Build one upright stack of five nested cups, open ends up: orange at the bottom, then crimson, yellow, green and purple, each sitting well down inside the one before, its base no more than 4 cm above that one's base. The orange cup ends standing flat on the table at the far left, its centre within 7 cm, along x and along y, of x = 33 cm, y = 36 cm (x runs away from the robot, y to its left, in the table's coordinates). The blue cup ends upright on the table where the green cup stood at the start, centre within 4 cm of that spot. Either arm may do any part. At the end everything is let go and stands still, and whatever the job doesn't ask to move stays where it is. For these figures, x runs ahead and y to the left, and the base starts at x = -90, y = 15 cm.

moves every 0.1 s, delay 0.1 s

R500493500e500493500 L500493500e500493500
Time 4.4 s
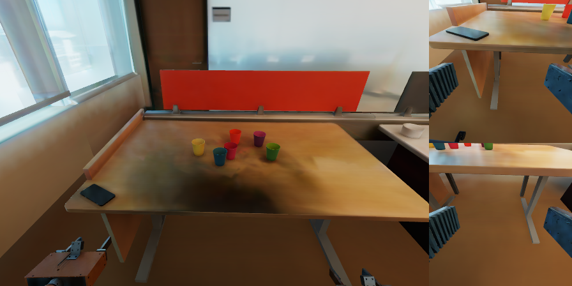C530 R603664334502538592600498499088e612643188 L402656356499533594600498501088e401655211 E500530

R499486499e502485499 L504487498e500486499
R499483499e502481499 L504484498e500482499
R500483499e501481499 L503483499e500482499
R500483499e501482499 L502483499e500482500
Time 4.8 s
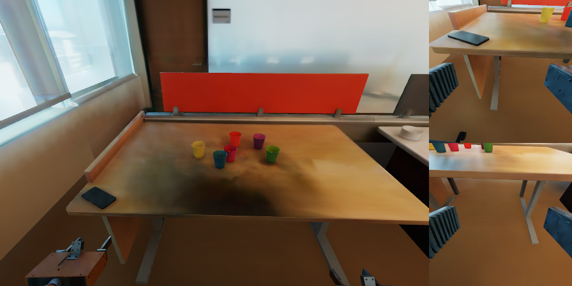C530 R605664341501539592600498500088e615643195 L403656361498533594600498502088e404655216 E500530

R499482499e501482499 L502483499e500483499
R499482499e501482499 L502483499e500482499
R500483499e501482499 L502483499e500482499
R500483499e501482500 L503483499e500482499
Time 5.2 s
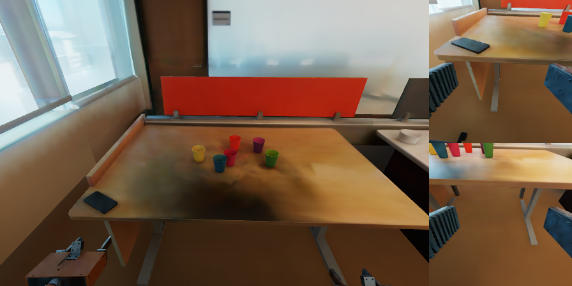C530 R600664335502539592600498499088e609643189 L399656357499533594600499501088e399654212 E500530

R499483499e501482500 L503483499e500482499
R500483499e501482500 L502483499e501482499
R500482500e501482500 L502483499e501482499
R500482500e501482500 L503483499e500482499
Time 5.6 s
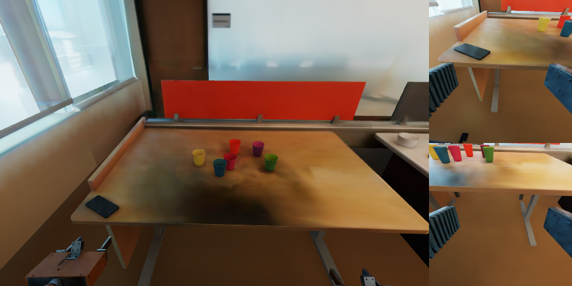C530 R601664337502539592600498499088e609643191 L399656359499533594600499501088e399655214 E500530

R499483499e501482499 L503483499e500482499
R499483499e501482499 L502483499e500482499
R500483499e502483500 L502484499e500483499
R500490499e502490500 L502491499e500490499
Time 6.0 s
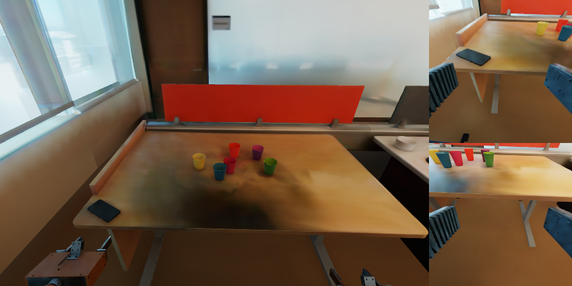C530 R603662336502539592600498499088e612642190 L402654357499533594600499502088e402653212 E500530

R499497499e501496500 L503498499e500497499
Re501499500 L503500499e500499499
Re501499500 L502500499e500499499
Re501499500 L502500499e500499499
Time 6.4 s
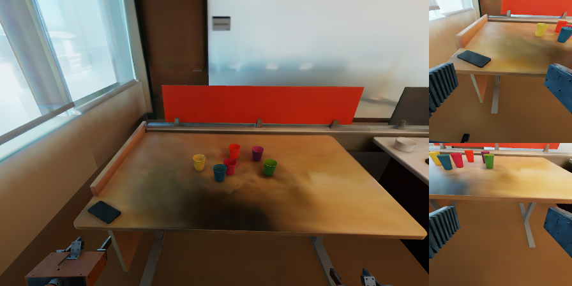C530 R602663335501538592600498500088e613642189 L401655354498533594600499503088e402654210 E500530

L503501498
L501501499
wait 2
B504498494
B509497489
B514496484
B517495481
B518494480
B518494480
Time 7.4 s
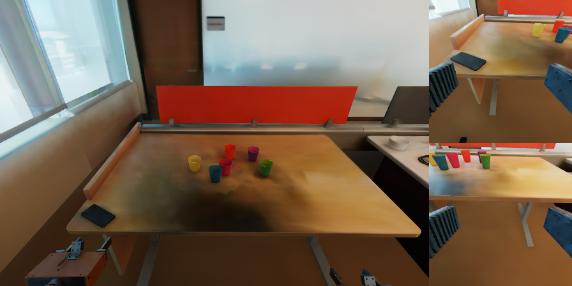C530 R605664336502538592600498498088e613643190 L404657359500534594600499501088e403655214 E500530

B518494480
B518494480
B518494480
B518494480
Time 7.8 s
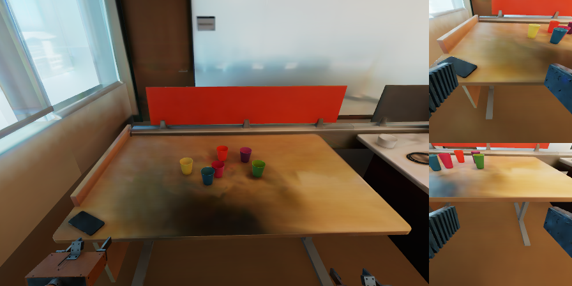C530 R603662335503538592600498498088e611641189 L402654359500534594600499501088e400652214 E500530

B518495480
B519495480
B519495480
B519494480
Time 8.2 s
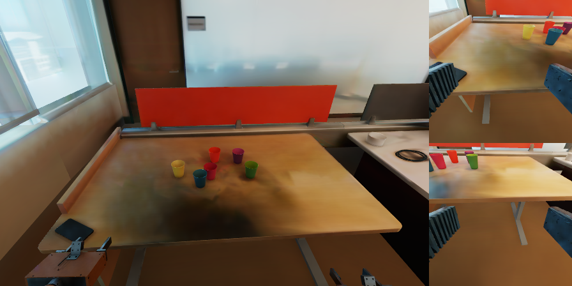C530 R603662337501538592600498500088e614641191 L401655356498534594600499503088e403653211 E500530

B518494480
B518494480
B518494480
B518494480
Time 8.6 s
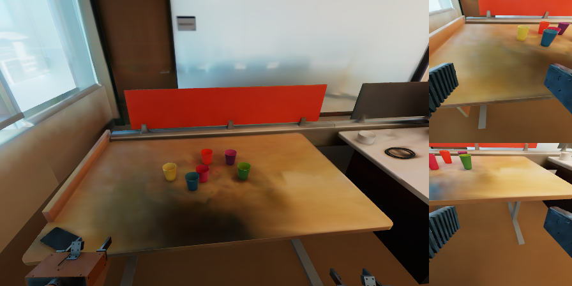C529 R601663337503538592600498498088e608642190 L400655361500534594600499500088e398654216 E500530

B518494480
B518495480
B518495480
B518495480
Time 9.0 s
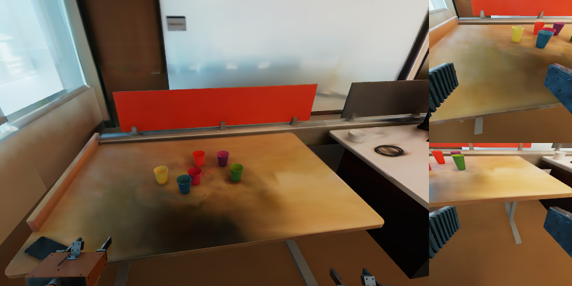C529 R605662338502538592600498499088e615641192 L404654359499534594600499502088e404653214 E500530

B518494480
B518494480
B519494480
B519495480
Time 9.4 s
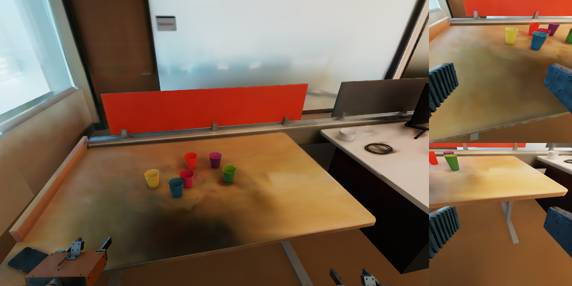C530 R603662338502538592600498499088e612641192 L402655360499534594600499501088e402653214 E500530

B519495480
B518495480
B518494480
B518494480
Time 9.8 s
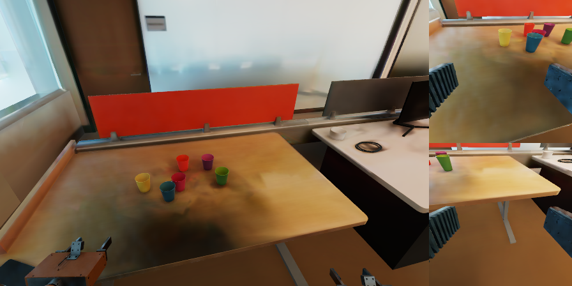C530 R603666337502538592600498499088e613645191 L402659359499534594600499502088e402657213 E500530

B518494480
B518495480
B518495480
B518495480
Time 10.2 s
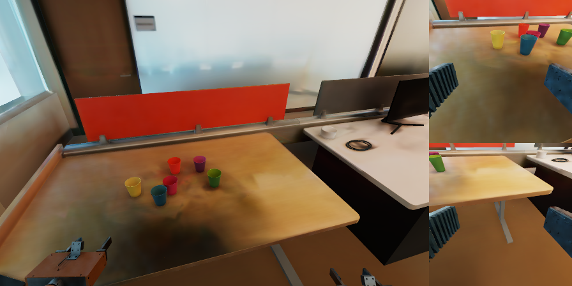C530 R603661337502538592600498499088e613640190 L402653358499534594600499502088e402652212 E500530

B519495480
B519494480
B519494480
B518494480
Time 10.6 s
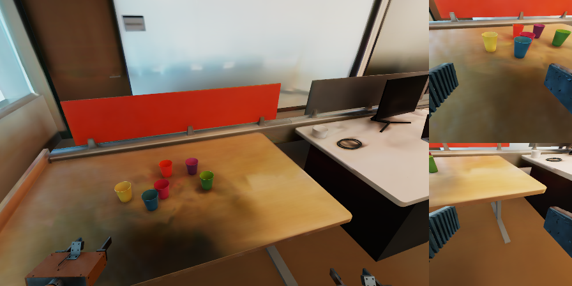C530 R600663336501538592600498499088e610642190 L398655357498534594600499502088e399654211 E500530

B518495480
B518495480
B518495480
B518495480
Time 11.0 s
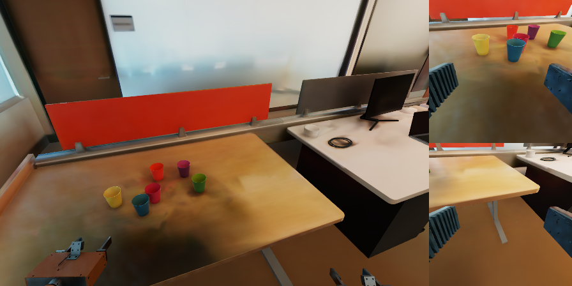C529 R603663336502538592600498499088e612642190 L402656357499534594600499502088e402654212 E500530

B518495480
B518495480
B519495480
B519495480
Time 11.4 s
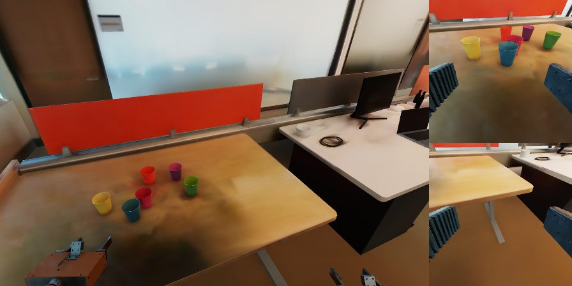C530 R601660338502538592600498499088e610640192 L400653361499534594600499501088e400651215 E500530

B519495480
B519494480
B518494480
B518494480
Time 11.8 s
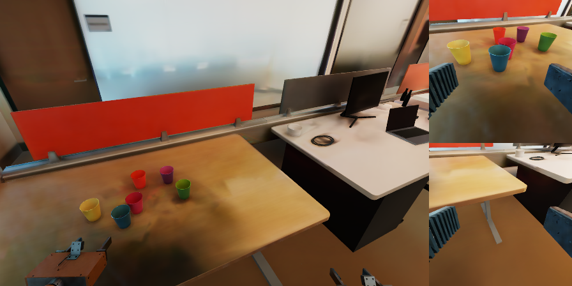C530 R602662337502538592600498498088e611641191 L401654359499534594600499501088e400653214 E500530

B518495480
B518495480
B518495480
B518495480
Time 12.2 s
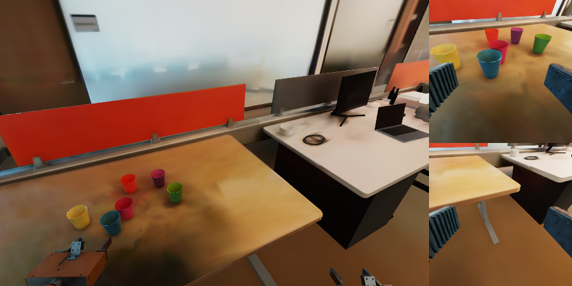C531 R603664336503538592600498498088e611643190 L402657359500534594600499501088e400655214 E500530

B519495480
B519495480
B519495480
B518495480
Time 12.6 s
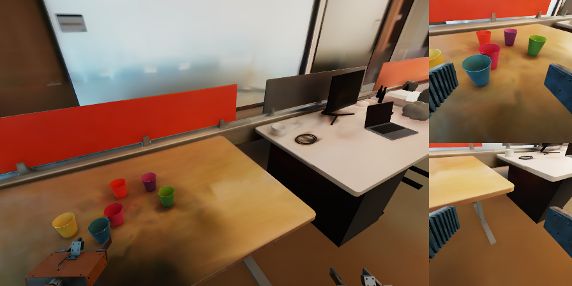C530 R601661334502538592600498498088e609641188 L399654357499534594600499501088e399652212 E500530

B518495480
B518495480
B518495480
B514496486
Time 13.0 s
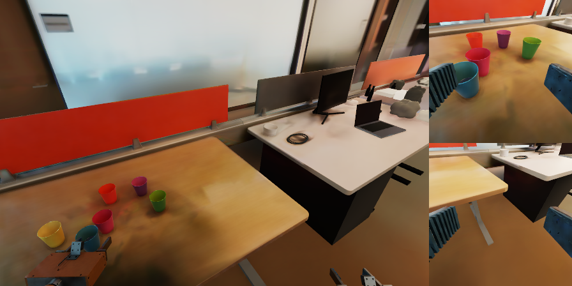C530 R604664336502538592600498499088e613643190 L402657357499534594600499502088e402655211 E500530

B509498491
hold
hold
hold
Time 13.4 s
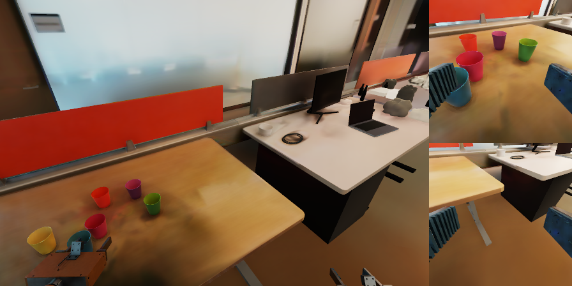C530 R602664337501538592600498500088e612643191 L401656357498534594600499502088e401655212 E500530

hold
hold
E701548
E701548
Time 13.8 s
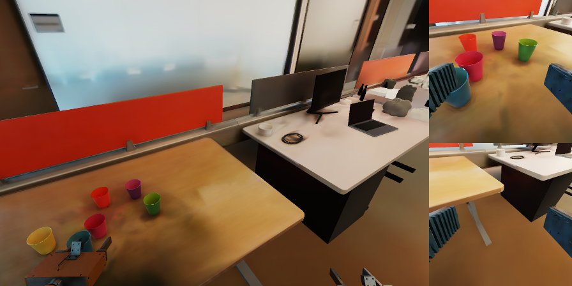C530 R602664337501538592600498500088e612643191 L401656357498534594600499502088e401655212 E505531

E654517
E584501
E521500
hold
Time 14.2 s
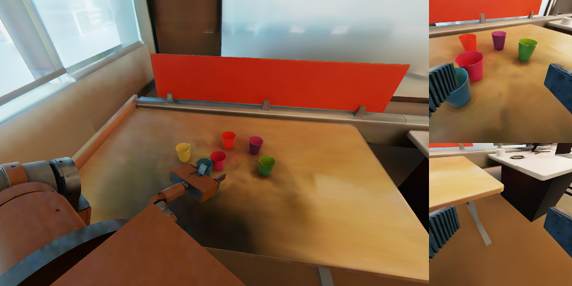C540 R639658246560538570576498436088e553637127 L498650390559534573578499437088e406649280 E540540

hold
L502503513496499503500
L504506525492498506500
L507506546491498508500
L509510562490497510500
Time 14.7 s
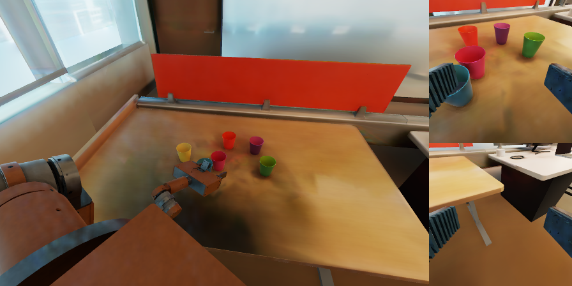C539 R642661248559538571577498436088e557640129 L500657399555544571580497440088e410653292 E540540

L509509567490497511500
L510508567489497510500
L508504553491497508500
L506500537493498507500
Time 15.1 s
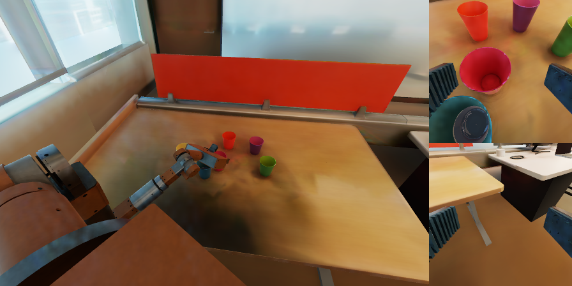C539 R642661248560538571577498436088e557640129 L503663426543564563583500444088e420649326 E540540

L503499519496499504500
L501497506
hold
hold
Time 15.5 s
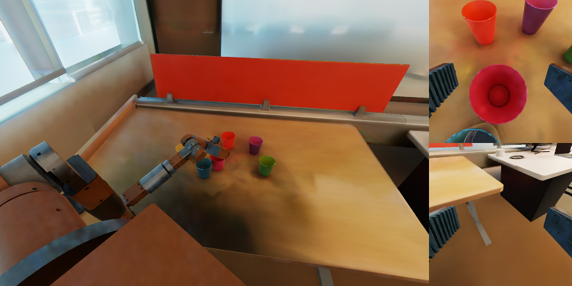C540 R640658245560538570576498435088e553637127 L504660432540569560583500445088e423642336 E540540

hold
L498507499
L495515499
L496521499
L499524499
L500517499
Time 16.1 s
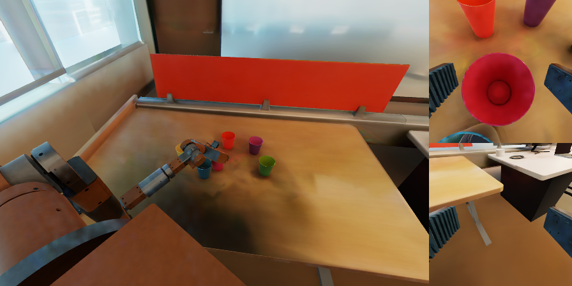C540 R640658245560538570576498435088e553637127 L503667431540569560583500444088e422643334 E540540

L500510499
L500504500500500500476
L500501500500500500476
L500499500500500500485
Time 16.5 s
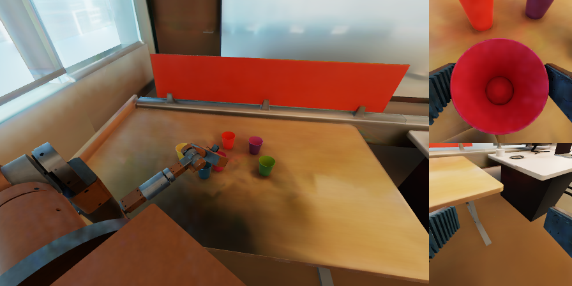C540 R640658245560538570576498435088e553637127 L503671431540570560583500444077e422644332 E540540

L500499500500500500489
L500500500500500500489
L500500500500500500489
L502488506
L505476512
L509461525
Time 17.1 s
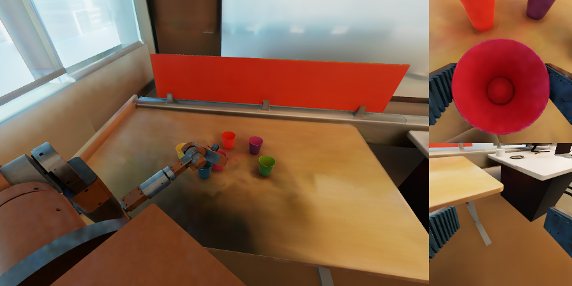C540 R640658245560538570576498435088e553637127 L503669432539570559583500444076e423642335 E540540

L513450535501498500490
L517449545501497500490
L520453550501497499490
L521467556501497499490
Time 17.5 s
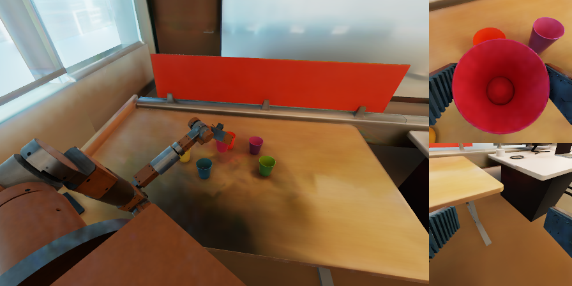C540 R640658245560538570576498435088e553637127 L509649448538570561585500447076e433632351 E540540

L523482559500497499490
L518493546500497500490
L513502532500497500490
L506502516
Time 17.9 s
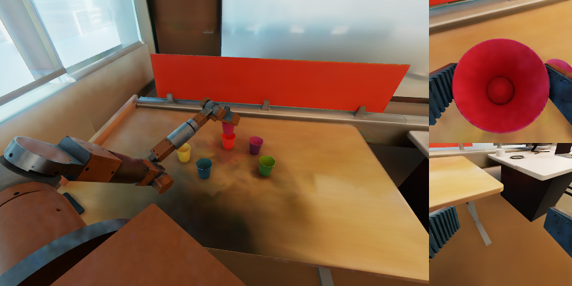C540 R640658245560538570576498435088e553637127 L516643469536569563587500451076e444619364 E540540

L502498503
hold
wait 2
L499506499
L499512498
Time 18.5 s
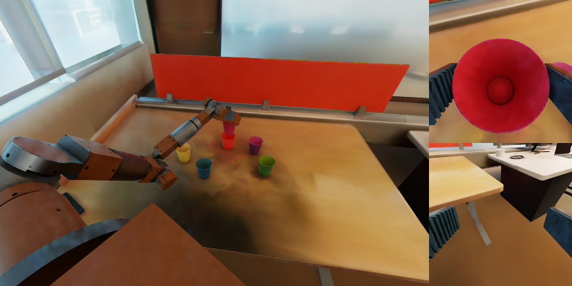C540 R640658245560538570576498435088e553637127 L517645472535570563588499452076e447617365 E540540

L500522498
L500531500
L499534499
L499533499
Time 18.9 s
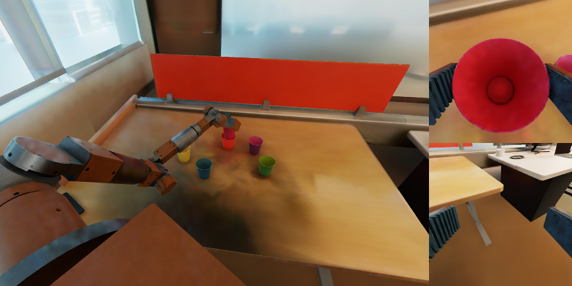C540 R640658245560538570576498435088e553637127 L518653472535569563587500451076e447619363 E540540

L500525499
L500517499
L500508500500500500514
L499502500500500500513
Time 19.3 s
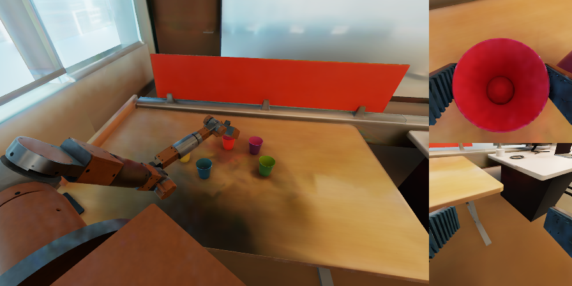C540 R640658245560538570576498435088e553637127 L517665472535570563587500451079e447622361 E540540

L500500499500500500507
hold
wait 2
L500508501
L500515503
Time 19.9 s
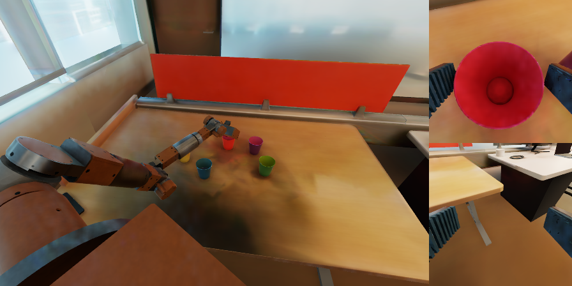C540 R640658245560538570576498435088e553637127 L518665472535569563587500451088e447622361 E540540

L500514501
L500510500
L500505500500500500476
L500501500500500500476
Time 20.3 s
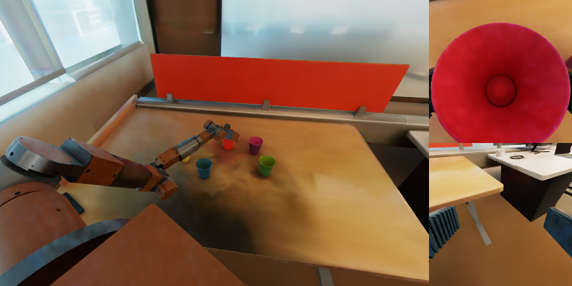C540 R640658245560538570576498435088e553637127 L517670472535569563587500451083e448622360 E540540

L500500500500500500486
L500499500500500500489
L500499500500500500489
L500500500500500500489
L501486499500499500490
L501472499500497500490
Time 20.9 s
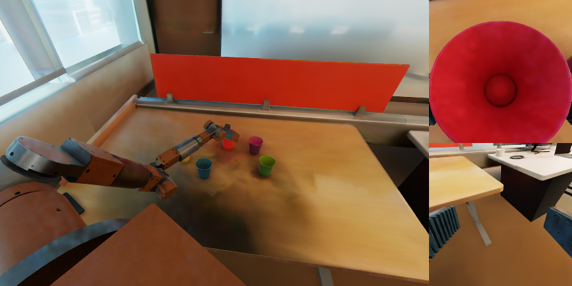C540 R640658245560538570576498435088e553637127 L517670472535570563588500452076e448622360 E540540

L491462503500496500490
L481457506500496500490
L466468511501496500490
L454481512501495500490
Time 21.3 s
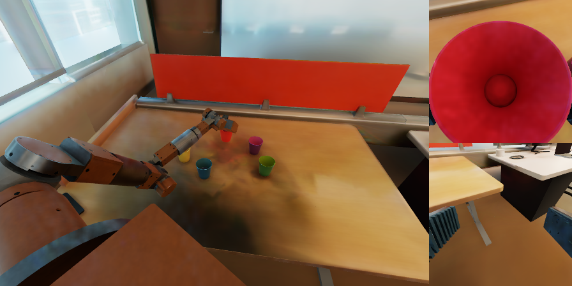C540 R640658245560538570576498435088e553637127 L512655473531570565590500456076e445621362 E540540

L443493514500494500490
L438502516500494500490
L434508516500494500490
L433511516500494500490
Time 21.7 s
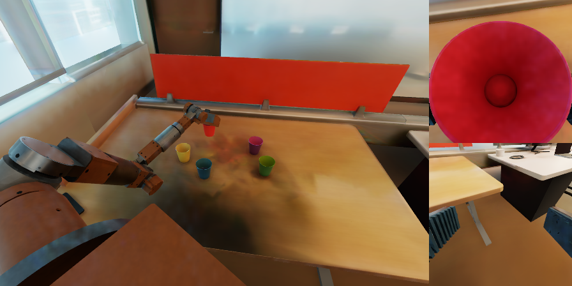C540 R640658245560538570576498435088e553637127 L487653479525570567594500465076e432622363 E540540

L434514516500494501490
L435516515500495501490
L441516514500495501490
L446515513500495501490
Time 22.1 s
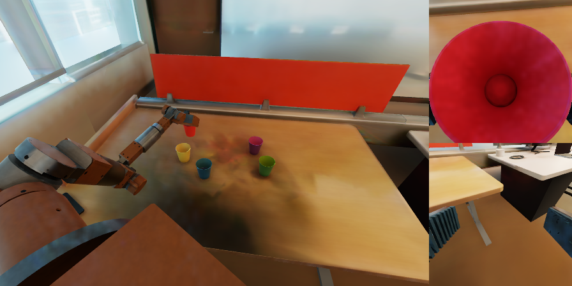C540 R640658245560538570576498435088e553637127 L459659486520569569596500473076e419622362 E540540

L459512509500496500490
L470508506500497500490
L485504503
L496500501
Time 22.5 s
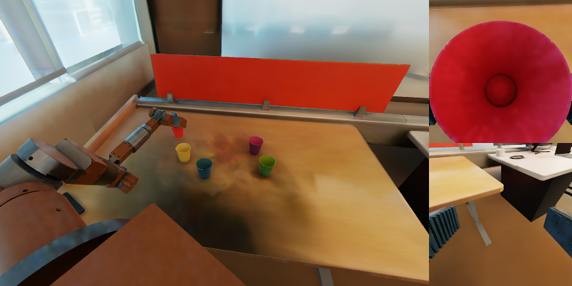C540 R640658245560538570576498435088e553637127 L444664490516570570598500478076e412621362 E540540

hold
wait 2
L500506500
L500512500
L500514500
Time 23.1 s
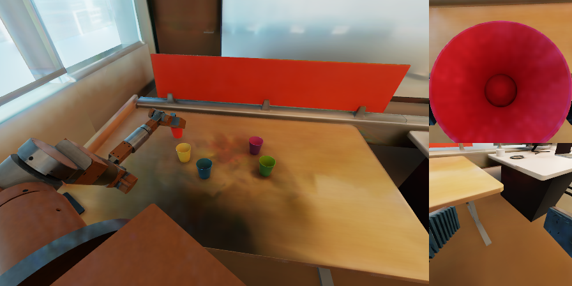C540 R640658245560538570576498435088e553637127 L443665490516569570598500478076e412621362 E540540

L501514500
L501508499
L500503499
L500502500500500500514
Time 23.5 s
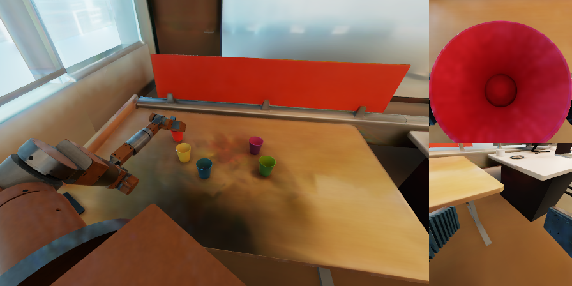C540 R640658245560538570576498435088e553637127 L443670490516570570598499478076e413622361 E540540

L500501500500500500513
L500501500500500500507
hold
hold
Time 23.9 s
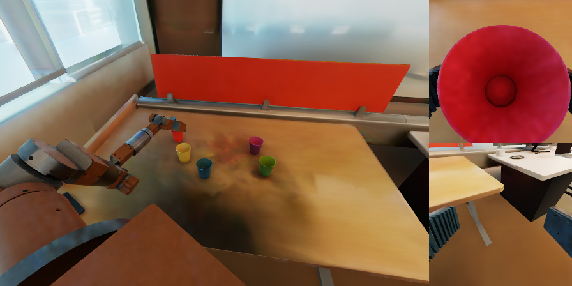C540 R640658245560538570576498435088e553637127 L443670490516569570598499478088e413622361 E540540

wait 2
L497487493
L494475486
L503462480500501500500
L514450477500503500500
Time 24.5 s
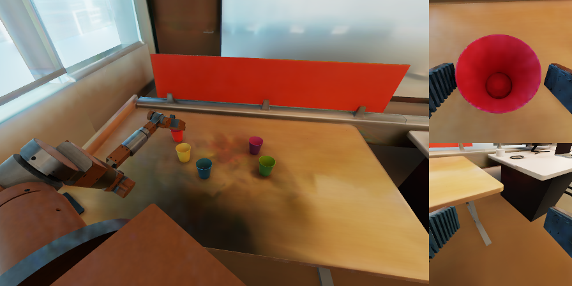C540 R640658245560538570576498435088e553637127 L443663485516570570597500477088e410623359 E540540

L533456477501504500500
L549466477501504500500
L561484480500505499500
L568498485500506499500
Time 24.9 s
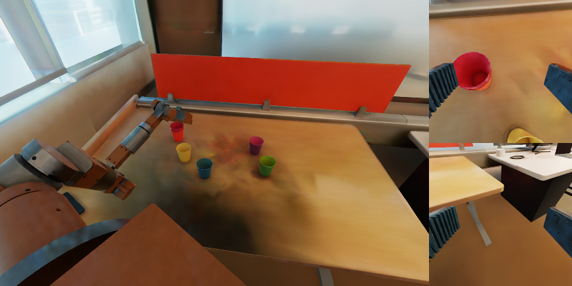C540 R640658245560538570576498435088e553637127 L458646476520569569596500472088e413624358 E540540

L570506487500507500500
L569511487500507500500
L569512487500506499500
L569512488500506499500
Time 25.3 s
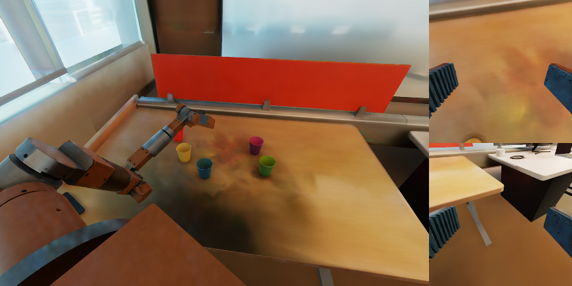C540 R640658245560538570576498435088e553637127 L488650470526569567593501463088e428626359 E540540

L569512489500507500500
L569512489500507500500
L569511489499506499500
L569510489499506500500
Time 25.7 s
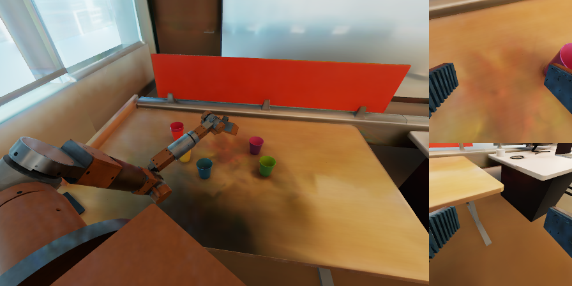C540 R640658245560538570576498435088e553637127 L517656466533569564589501454088e446624359 E540540

L569509490500505500500
L569509490500505499500
L553506492500505500500
L537503494500504500500
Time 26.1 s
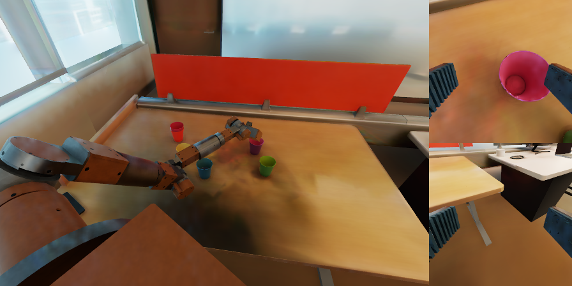C540 R640658245560538570576498435088e553637127 L547661462538570561584500446088e464617359 E540540

L518501497
L505499499
hold
hold
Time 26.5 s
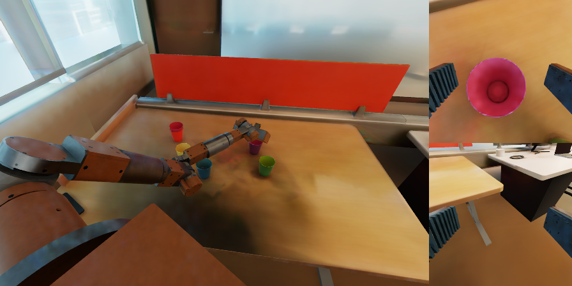C540 R640658245560538570576498435088e553637127 L554661460540570560583500444088e470613359 E540540

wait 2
L499501503
L498502506
L498506504
L499511502
L499516501
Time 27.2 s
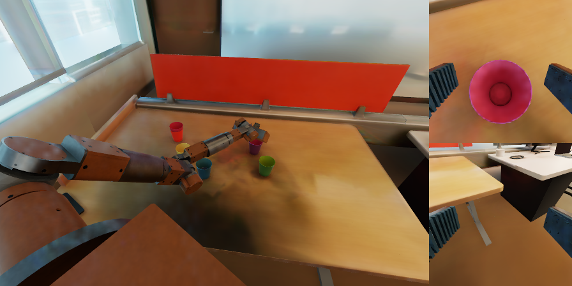C540 R640658245560538570576498435088e553637127 L553663462540569560583500444088e470612359 E540540

L499520500
L500515499
L500509499
L500503500500500500476
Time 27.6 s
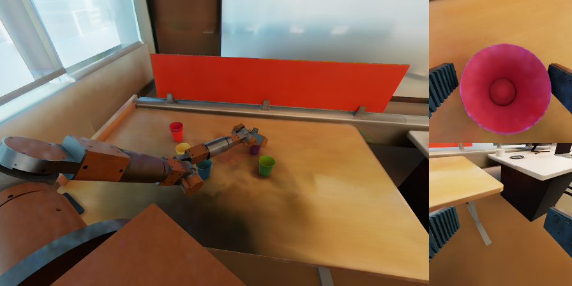C540 R640658245560538570576498435088e553637127 L552670462540570560583500444088e471612359 E540540

L500500500500500500476
L501500500500500500486
L500500500500500500489
L500499500500500500489
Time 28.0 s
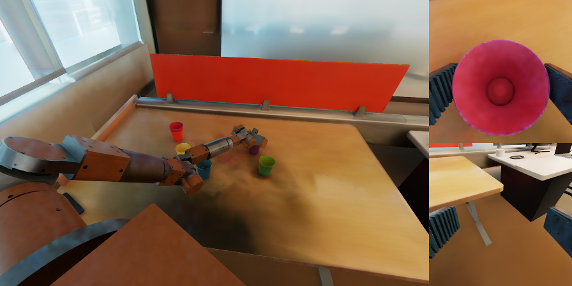C540 R640658245560538570576498435088e553637127 L552671462540570560583500444076e471612359 E540540

L500500500500500500489
L502488494
L503476488500501500490
L505462477500503500490
L507452467500504500490
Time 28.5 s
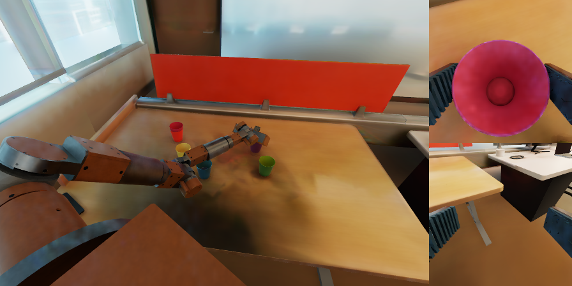C540 R640658245560538570576498435088e553637127 L554662458540569560582500443076e470615357 E540540

L510454459500503499490
L512457454500503499490
L513474450500504500490
L513489448501504500490
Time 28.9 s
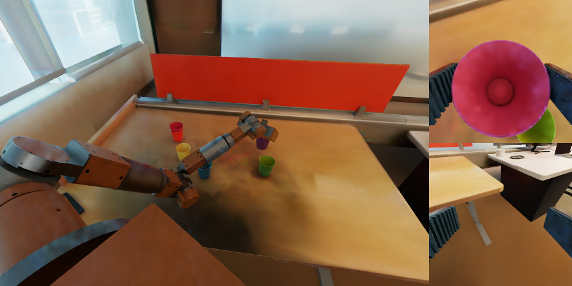C540 R640658245560538570576498435088e553637127 L557645443543570557580500440076e468620353 E540540

L510501457
L507509468499502499490
L504506483
L501502496
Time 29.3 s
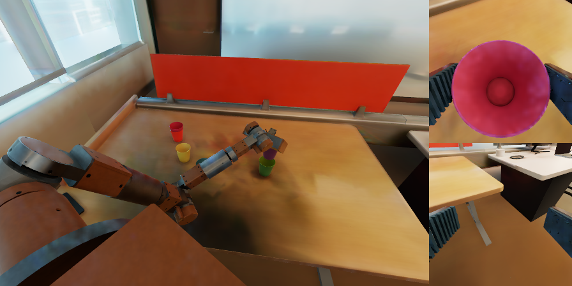C540 R640658245560538570576498435088e553637127 L562644424546570555577500436076e469627344 E540540

hold
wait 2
L499505500
L499512499
L499522499
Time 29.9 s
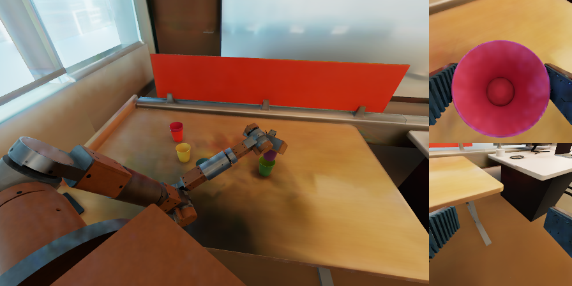C540 R640658245560538570576498435088e553637127 L562646423546569555577500436076e468628343 E540540

L499530500
L499534499
L499534499
L499525499
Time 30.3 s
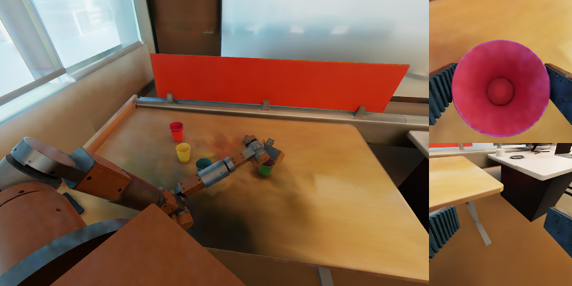C540 R640658245560538570576498435088e553637127 L562658423546569556577500436076e466631340 E540540

L499516499
L499509499500500501514
L500502500500500501513
L501499500500500500507
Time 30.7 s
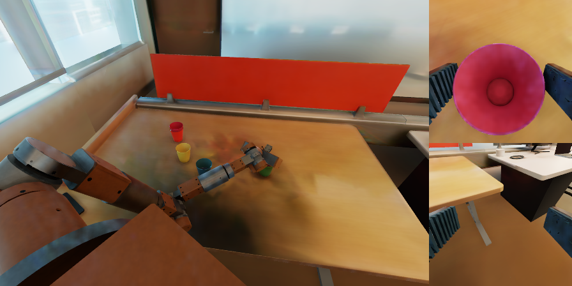C540 R640658245560538570576498435088e553637127 L561665423546570555577501436085e465633339 E540540

hold
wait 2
L500508501
L499515502
L499514500
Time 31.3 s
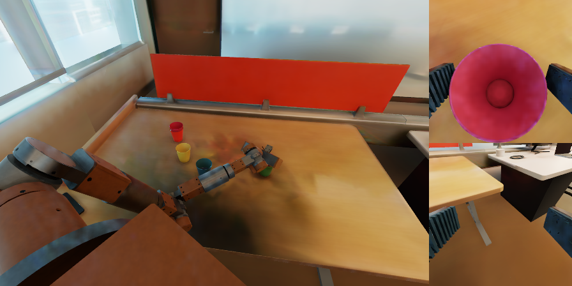C540 R640658245560538570576498435088e553637127 L562667424546569556577501436088e465633339 E540540

L499511500
L500505500500500500476
L500501500500500500476
L500500500500500500486
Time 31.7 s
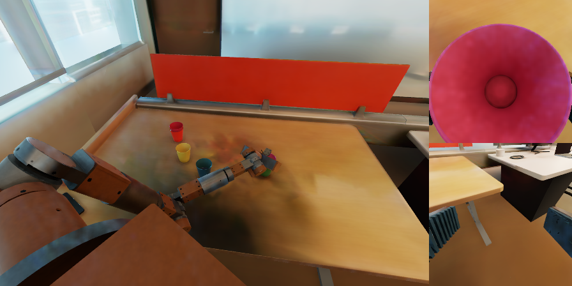C540 R640658245560538570576498435088e553637127 L561670424546570555577501436078e465634338 E540540

L500500500500500500489
L500499500500500500489
L500500500500500500489
L501486500500499500490
L501473500500498500490
L492462502501497499490
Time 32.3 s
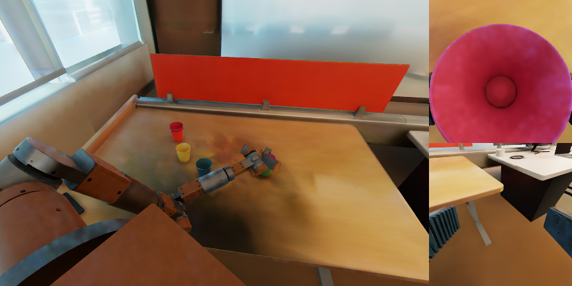C540 R640658245560538570576498435088e553637127 L561668423544570556578501437076e465633338 E540540

L481456505500497500490
L467463509500496500490
L456471512501496499490
L446480513500496500490
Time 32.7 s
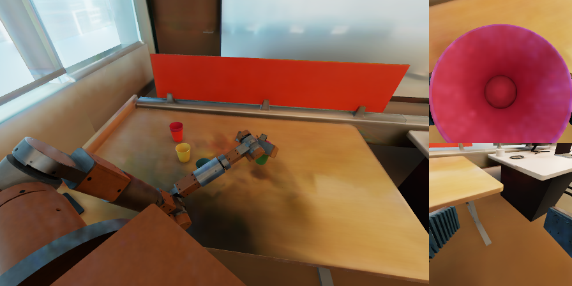C540 R640658245560538570576498435088e553637127 L551650426542569558581500442076e462633341 E540540

L439485515500495500490
L436489516501495500490
L433493516501495500490
L432495517500495500490
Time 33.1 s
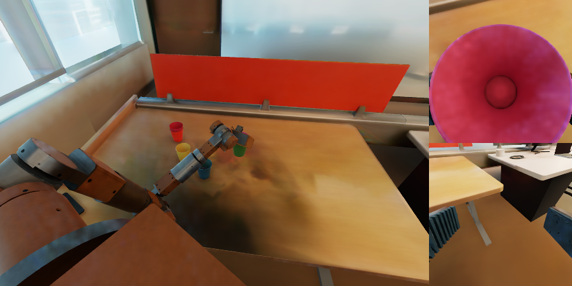C540 R640658245560538570576498435088e553637127 L524644432538569562585500448076e447636343 E540540

L432497517500495501490
L432498517500495501490
L432500516500495500490
L434500516501495500490
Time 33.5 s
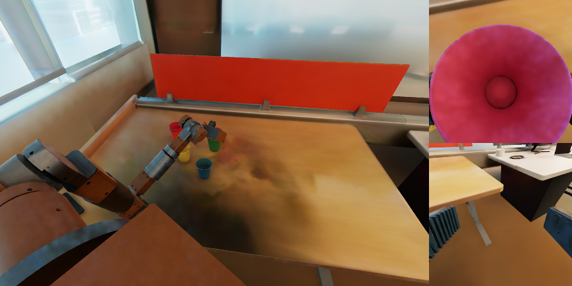C540 R640658245560538570576498435088e553637127 L498643438534570564588500453076e431638343 E540540

L435501515501496501490
L441501513500496501490
L447501512500496501490
L461501509500497500490
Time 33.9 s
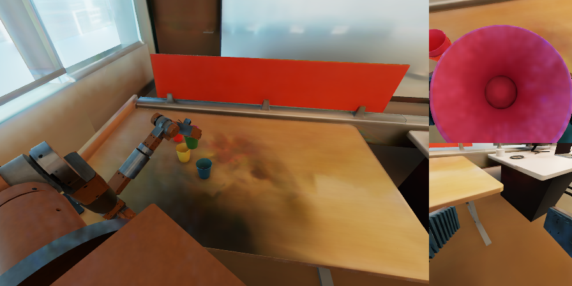C540 R640658245560538570576498435088e553637127 L468644445529570566592500460076e413637341 E540540

L471500507500497500490
L486500503
L497500500
hold
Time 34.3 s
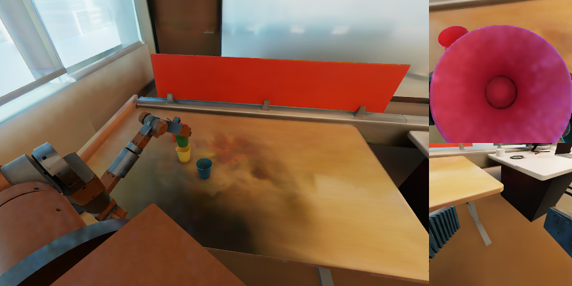C540 R640658245560538570576498435088e553637127 L458644447527569567593499463076e407636340 E540540

hold
L499506502
L499512503
L499523501
L500531500
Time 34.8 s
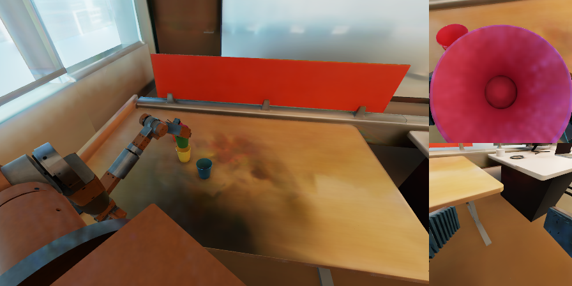C540 R640658245560538570576498435088e553637127 L458647448527569567593500463076e406637339 E540540

L500534498
L500533498
L499525499
L499517499
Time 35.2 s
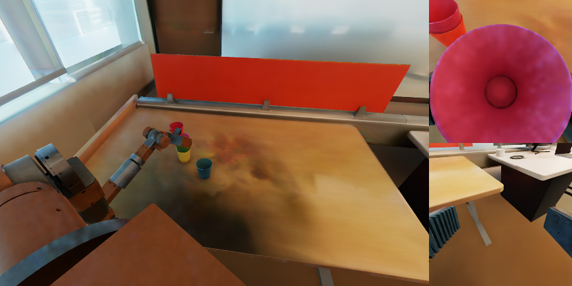C540 R640658245560538570576498435088e553637127 L457661448527569567593500463076e407640333 E540540

L500509499500500500514
L500502500500500500513
L500500500500500501507
hold
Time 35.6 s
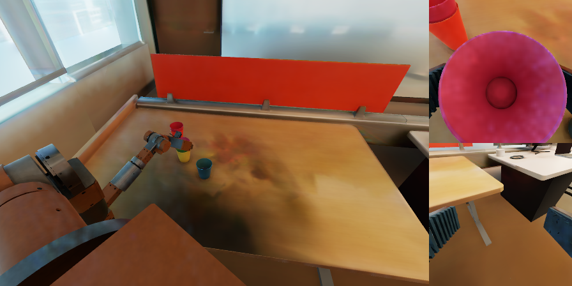C540 R640658245560538570576498435088e553637127 L458664448527569567593500463088e407641331 E540540

hold
hold
L499507499
L499515498
L499515499
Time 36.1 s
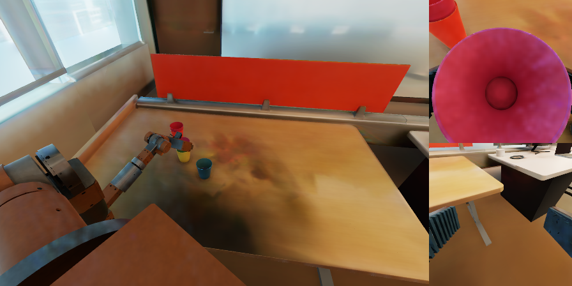C540 R640658245560538570576498435088e553637127 L458665448527569568593500463088e407641331 E540540

L500511499
L500505500500500500476
L500501500500500500476
L500499500500500500486
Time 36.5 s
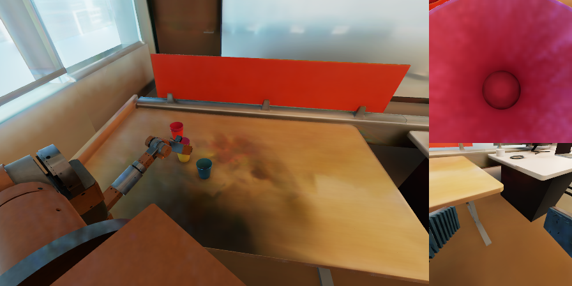C540 R640658245560538570576498435088e553637127 L457670448526569567593500463078e407642329 E540540

L500500500500500500489
L500500500500500500489
L500499500500500500489
L500486499500499500490
L501473498500497500490
L499459507500496500490
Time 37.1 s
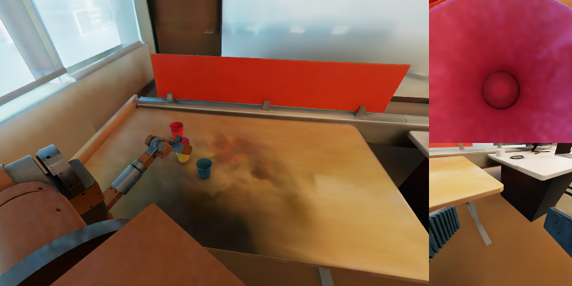C540 R640658245560538570576498435088e553637127 L457668447525570567593501464076e408641331 E540540

L496450515500495500490
L491451531501495499490
L487457544501495499490
L482466553501494500490
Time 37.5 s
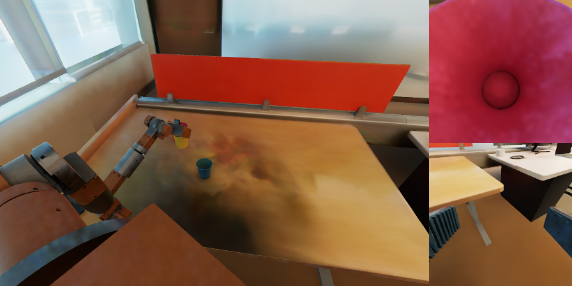C540 R640658245560538570576498435088e553637127 L455649456521570568596500471076e410635343 E540540

L481472557501494500490
L482482555500494500490
L482490553500495500490
L486496540500496500490
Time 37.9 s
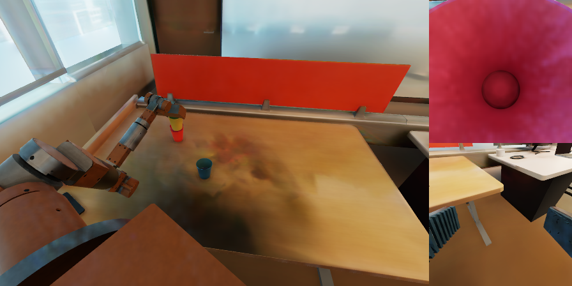C540 R640658245560538570576498435088e553637127 L446640480514570570598500480076e413623360 E540540

L490499530501496500490
L495500515
L499499503
hold
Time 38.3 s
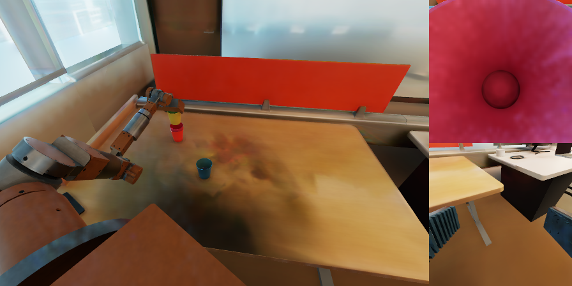C540 R640658245560538570576498435088e553637127 L443640490512569571599500484076e415617366 E540540

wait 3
L500506500
L501512500
L501522500
L500531499
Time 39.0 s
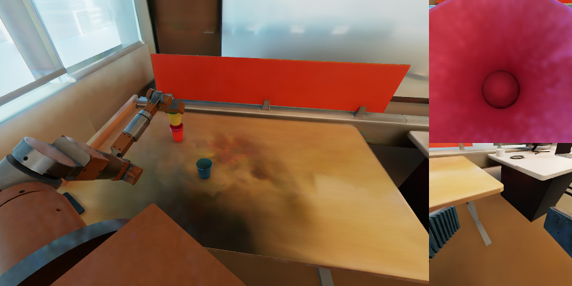C540 R640658245560538570576498435088e553637127 L443643490512569572599500484076e416618365 E540540

L499534498
L500533499
L500525499
L500516499
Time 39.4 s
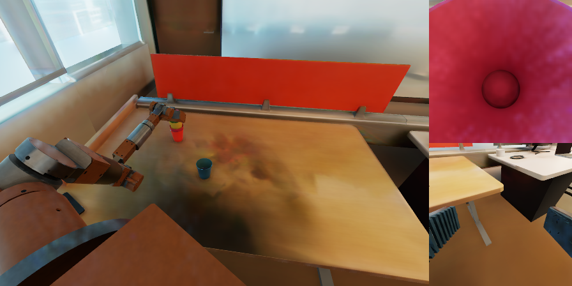C540 R640658245560538570576498435088e553637127 L443657490512569571599500484076e416621362 E540540

L500509499499500500514
L500503500499500500513
L500500500500500500507
hold
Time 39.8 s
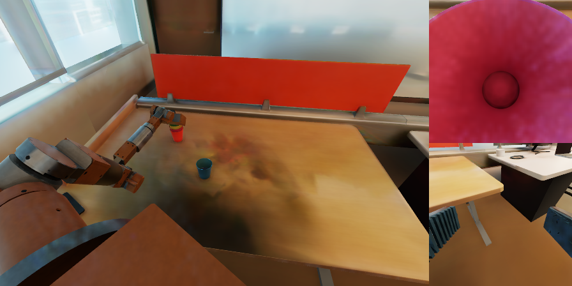C540 R640658245560538570576498435088e553637127 L443660490511570571599500484088e417622362 E540540

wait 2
L498487497
L496474493
L498463485
L500456477500502500500
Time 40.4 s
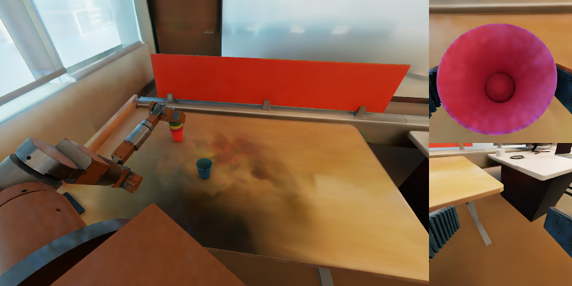C540 R640658245560538570576498435088e553637127 L443652487512570571599501483088e415622361 E540540

L509465469
L517476462501502500500
L526492456500503500500
L529502453500503500500
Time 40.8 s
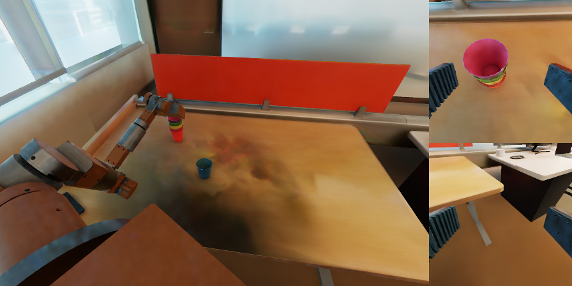C540 R640658245560538570576498435088e553637127 L447638473514569571598500481088e412626356 E540540

L533512450500504500500
L536517448500504500500
L537522447500503499500
L537525447499503499500
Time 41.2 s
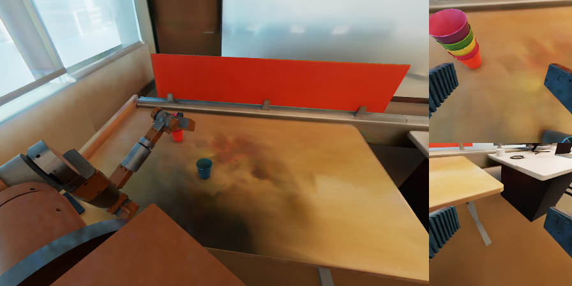C540 R640658245560538570576498435088e553637127 L460642454517569570597501476088e415635346 E540540

L536527449499503500500
L535526452500503500500
L532524456499503500500
L528523461499503499500
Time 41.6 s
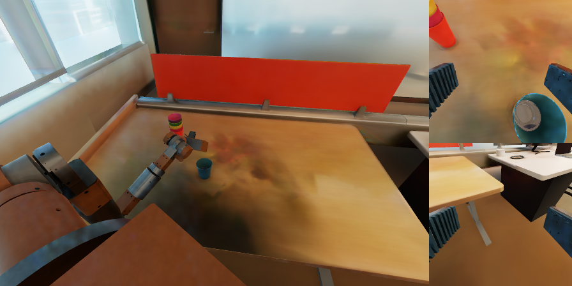C540 R640658245560538570576498435088e553637127 L477654431520569569596501472088e422645327 E540540

L521518471
L514513479499502500500
L508506490
L502501497
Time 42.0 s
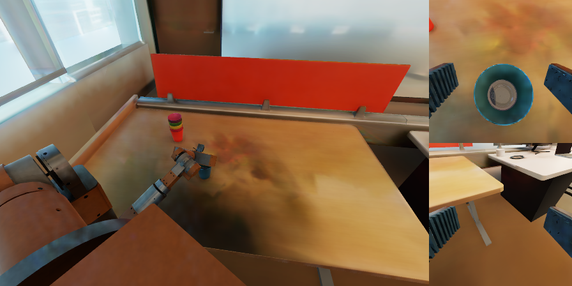C540 R640658245560538570576498435088e553637127 L485661420523570568595500468088e425649318 E540540

hold
hold
L500507499
L500513498
L499519498
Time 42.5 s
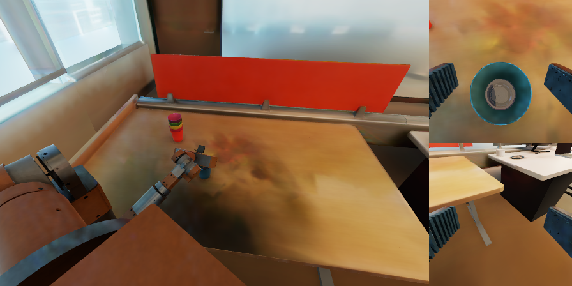C540 R640658245560538570576498435088e553637127 L486662419523569568595500468088e425649316 E540540

L499522499
L499516499
L499509499
L500503500500500500476
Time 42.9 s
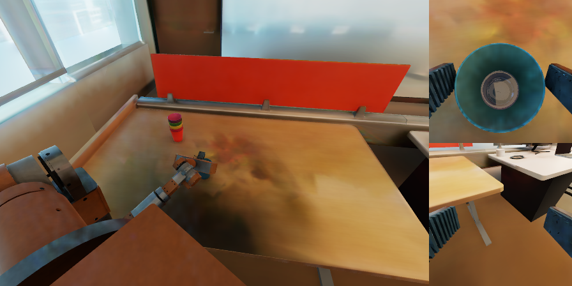C540 R640658245560538570576498435088e553637127 L486670419523569568595500468088e423650313 E540540

L500500500500500500476
L500500500500500500486
L500500500500500500489
L500500499500500500489
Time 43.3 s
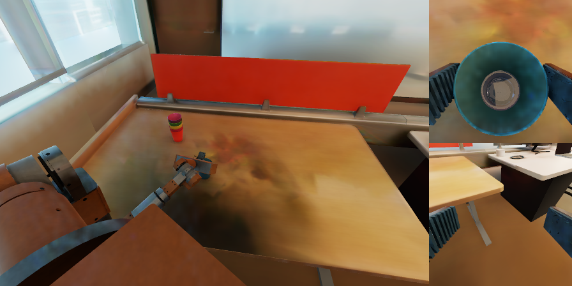C540 R640658245560538570576498435088e553637127 L486670419523569568595500468076e423650312 E540540

L500500500500500500489
L504490500500501500490
L508480500500503500490
L525477502500504500490
L539477503500505500490
L556485504501506500490
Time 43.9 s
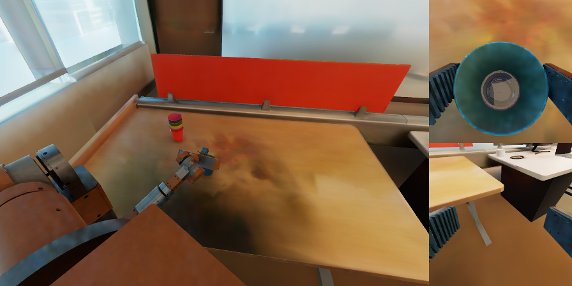C540 R640658245560538570576498435088e553637127 L492663419525570567593501464076e428649318 E540540

L567493505501506500490
L571498504500506499490
L571500504500506499490
L570501504500506500490
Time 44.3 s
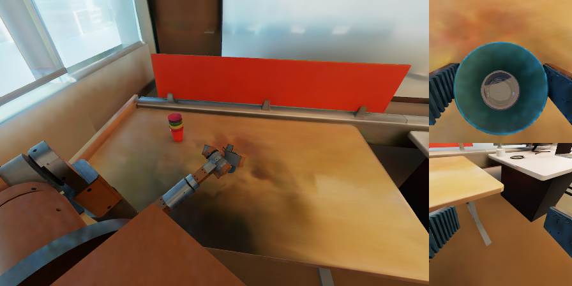C540 R640658245560538570576498435088e553637127 L521662421531570564590501456076e446645325 E540540

L570502504500506500490
L565502503500506500490
L561501503500505500490
L545500503500504499490
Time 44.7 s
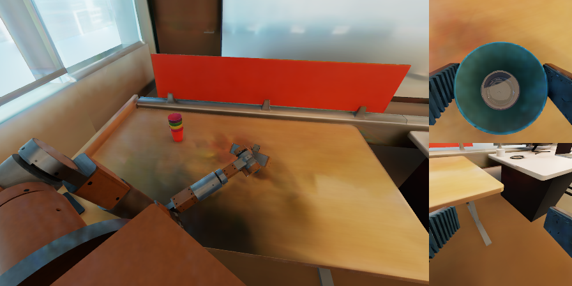C540 R640658245560538570576498435088e553637127 L550664423537570561585501448076e463638331 E540540

L531499502500504499490
L515500501
L503499500
hold
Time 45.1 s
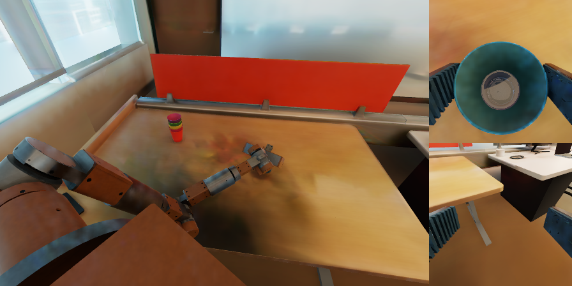C540 R640658245560538570576498435088e553637127 L561664423540570559583500444076e470633334 E540540

hold
L500505500
L500511500
L499513500
L499513500
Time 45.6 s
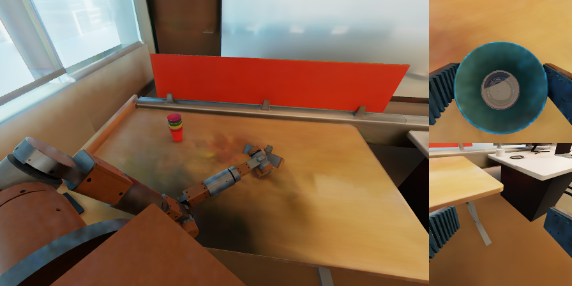C540 R640658245560538570576498435088e553637127 L562666423541569559583500443076e470633334 E540540

L500509500
L500504499
L500501499500500500514
L500501500500500500513
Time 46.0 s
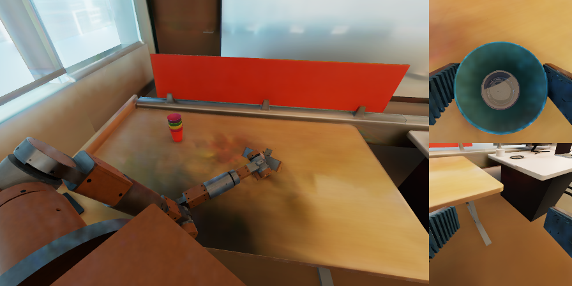C540 R640658245560538570576498435088e553637127 L561670423540570559583500444079e470634333 E540540

L500501500500500500507
hold
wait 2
L496488494
L492477488
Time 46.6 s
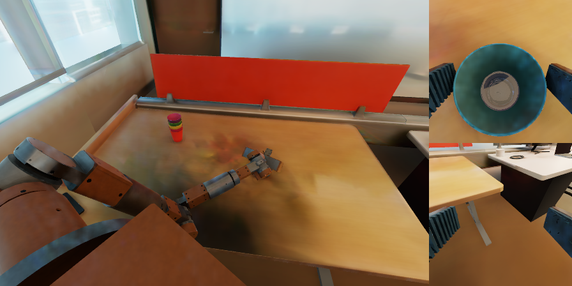C540 R640658245560538570576498435088e553637127 L561669423540570559583500444088e469634333 E540540

L487470480
L482465473
L485471476
L488478481
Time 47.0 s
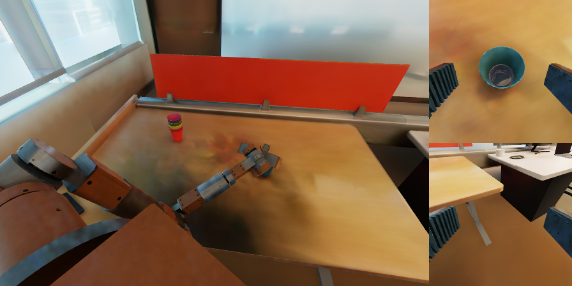C540 R640658245560538570576498435088e553637127 L555656414540570560583500444088e467637329 E540540

L493489489
L499498498
hold
hold
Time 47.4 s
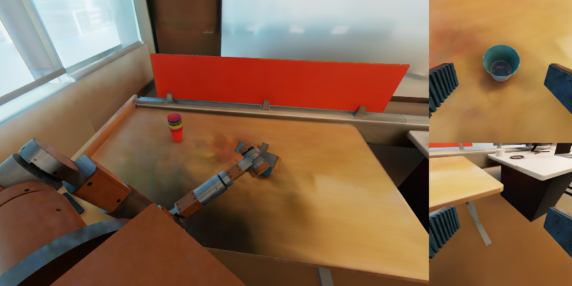C540 R640658245560538570576498435088e553637127 L552652410540569560583500444088e466638327 E540540

hold
hold
hold
hold
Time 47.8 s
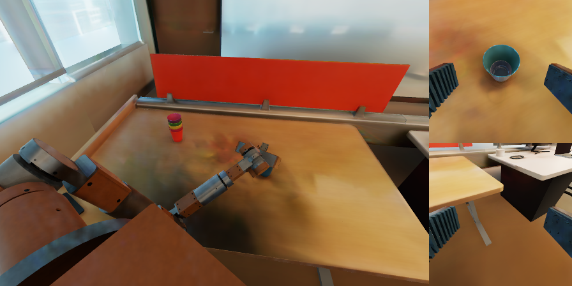C540 R640658245560538570576498435088e553637127 L552652410540569560583500444088e466638327 E540540

hold
hold
hold
hold
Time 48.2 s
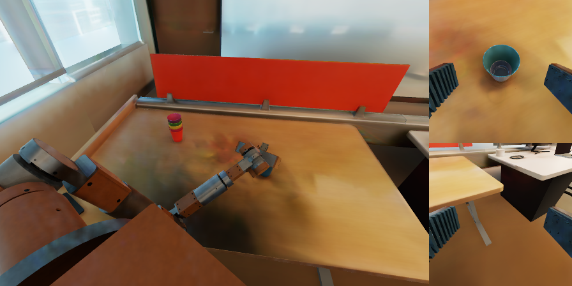C540 R640658245560538570576498435088e553637127 L552652410540569560583500444088e466638327 E540540

hold
hold
hold
hold
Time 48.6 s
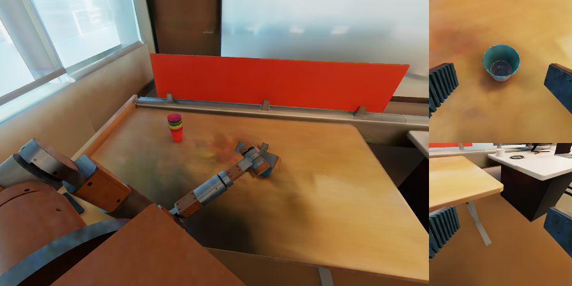C540 R640658245560538570576498435088e553637127 L552652410540570560583500444088e466638327 E540540

done
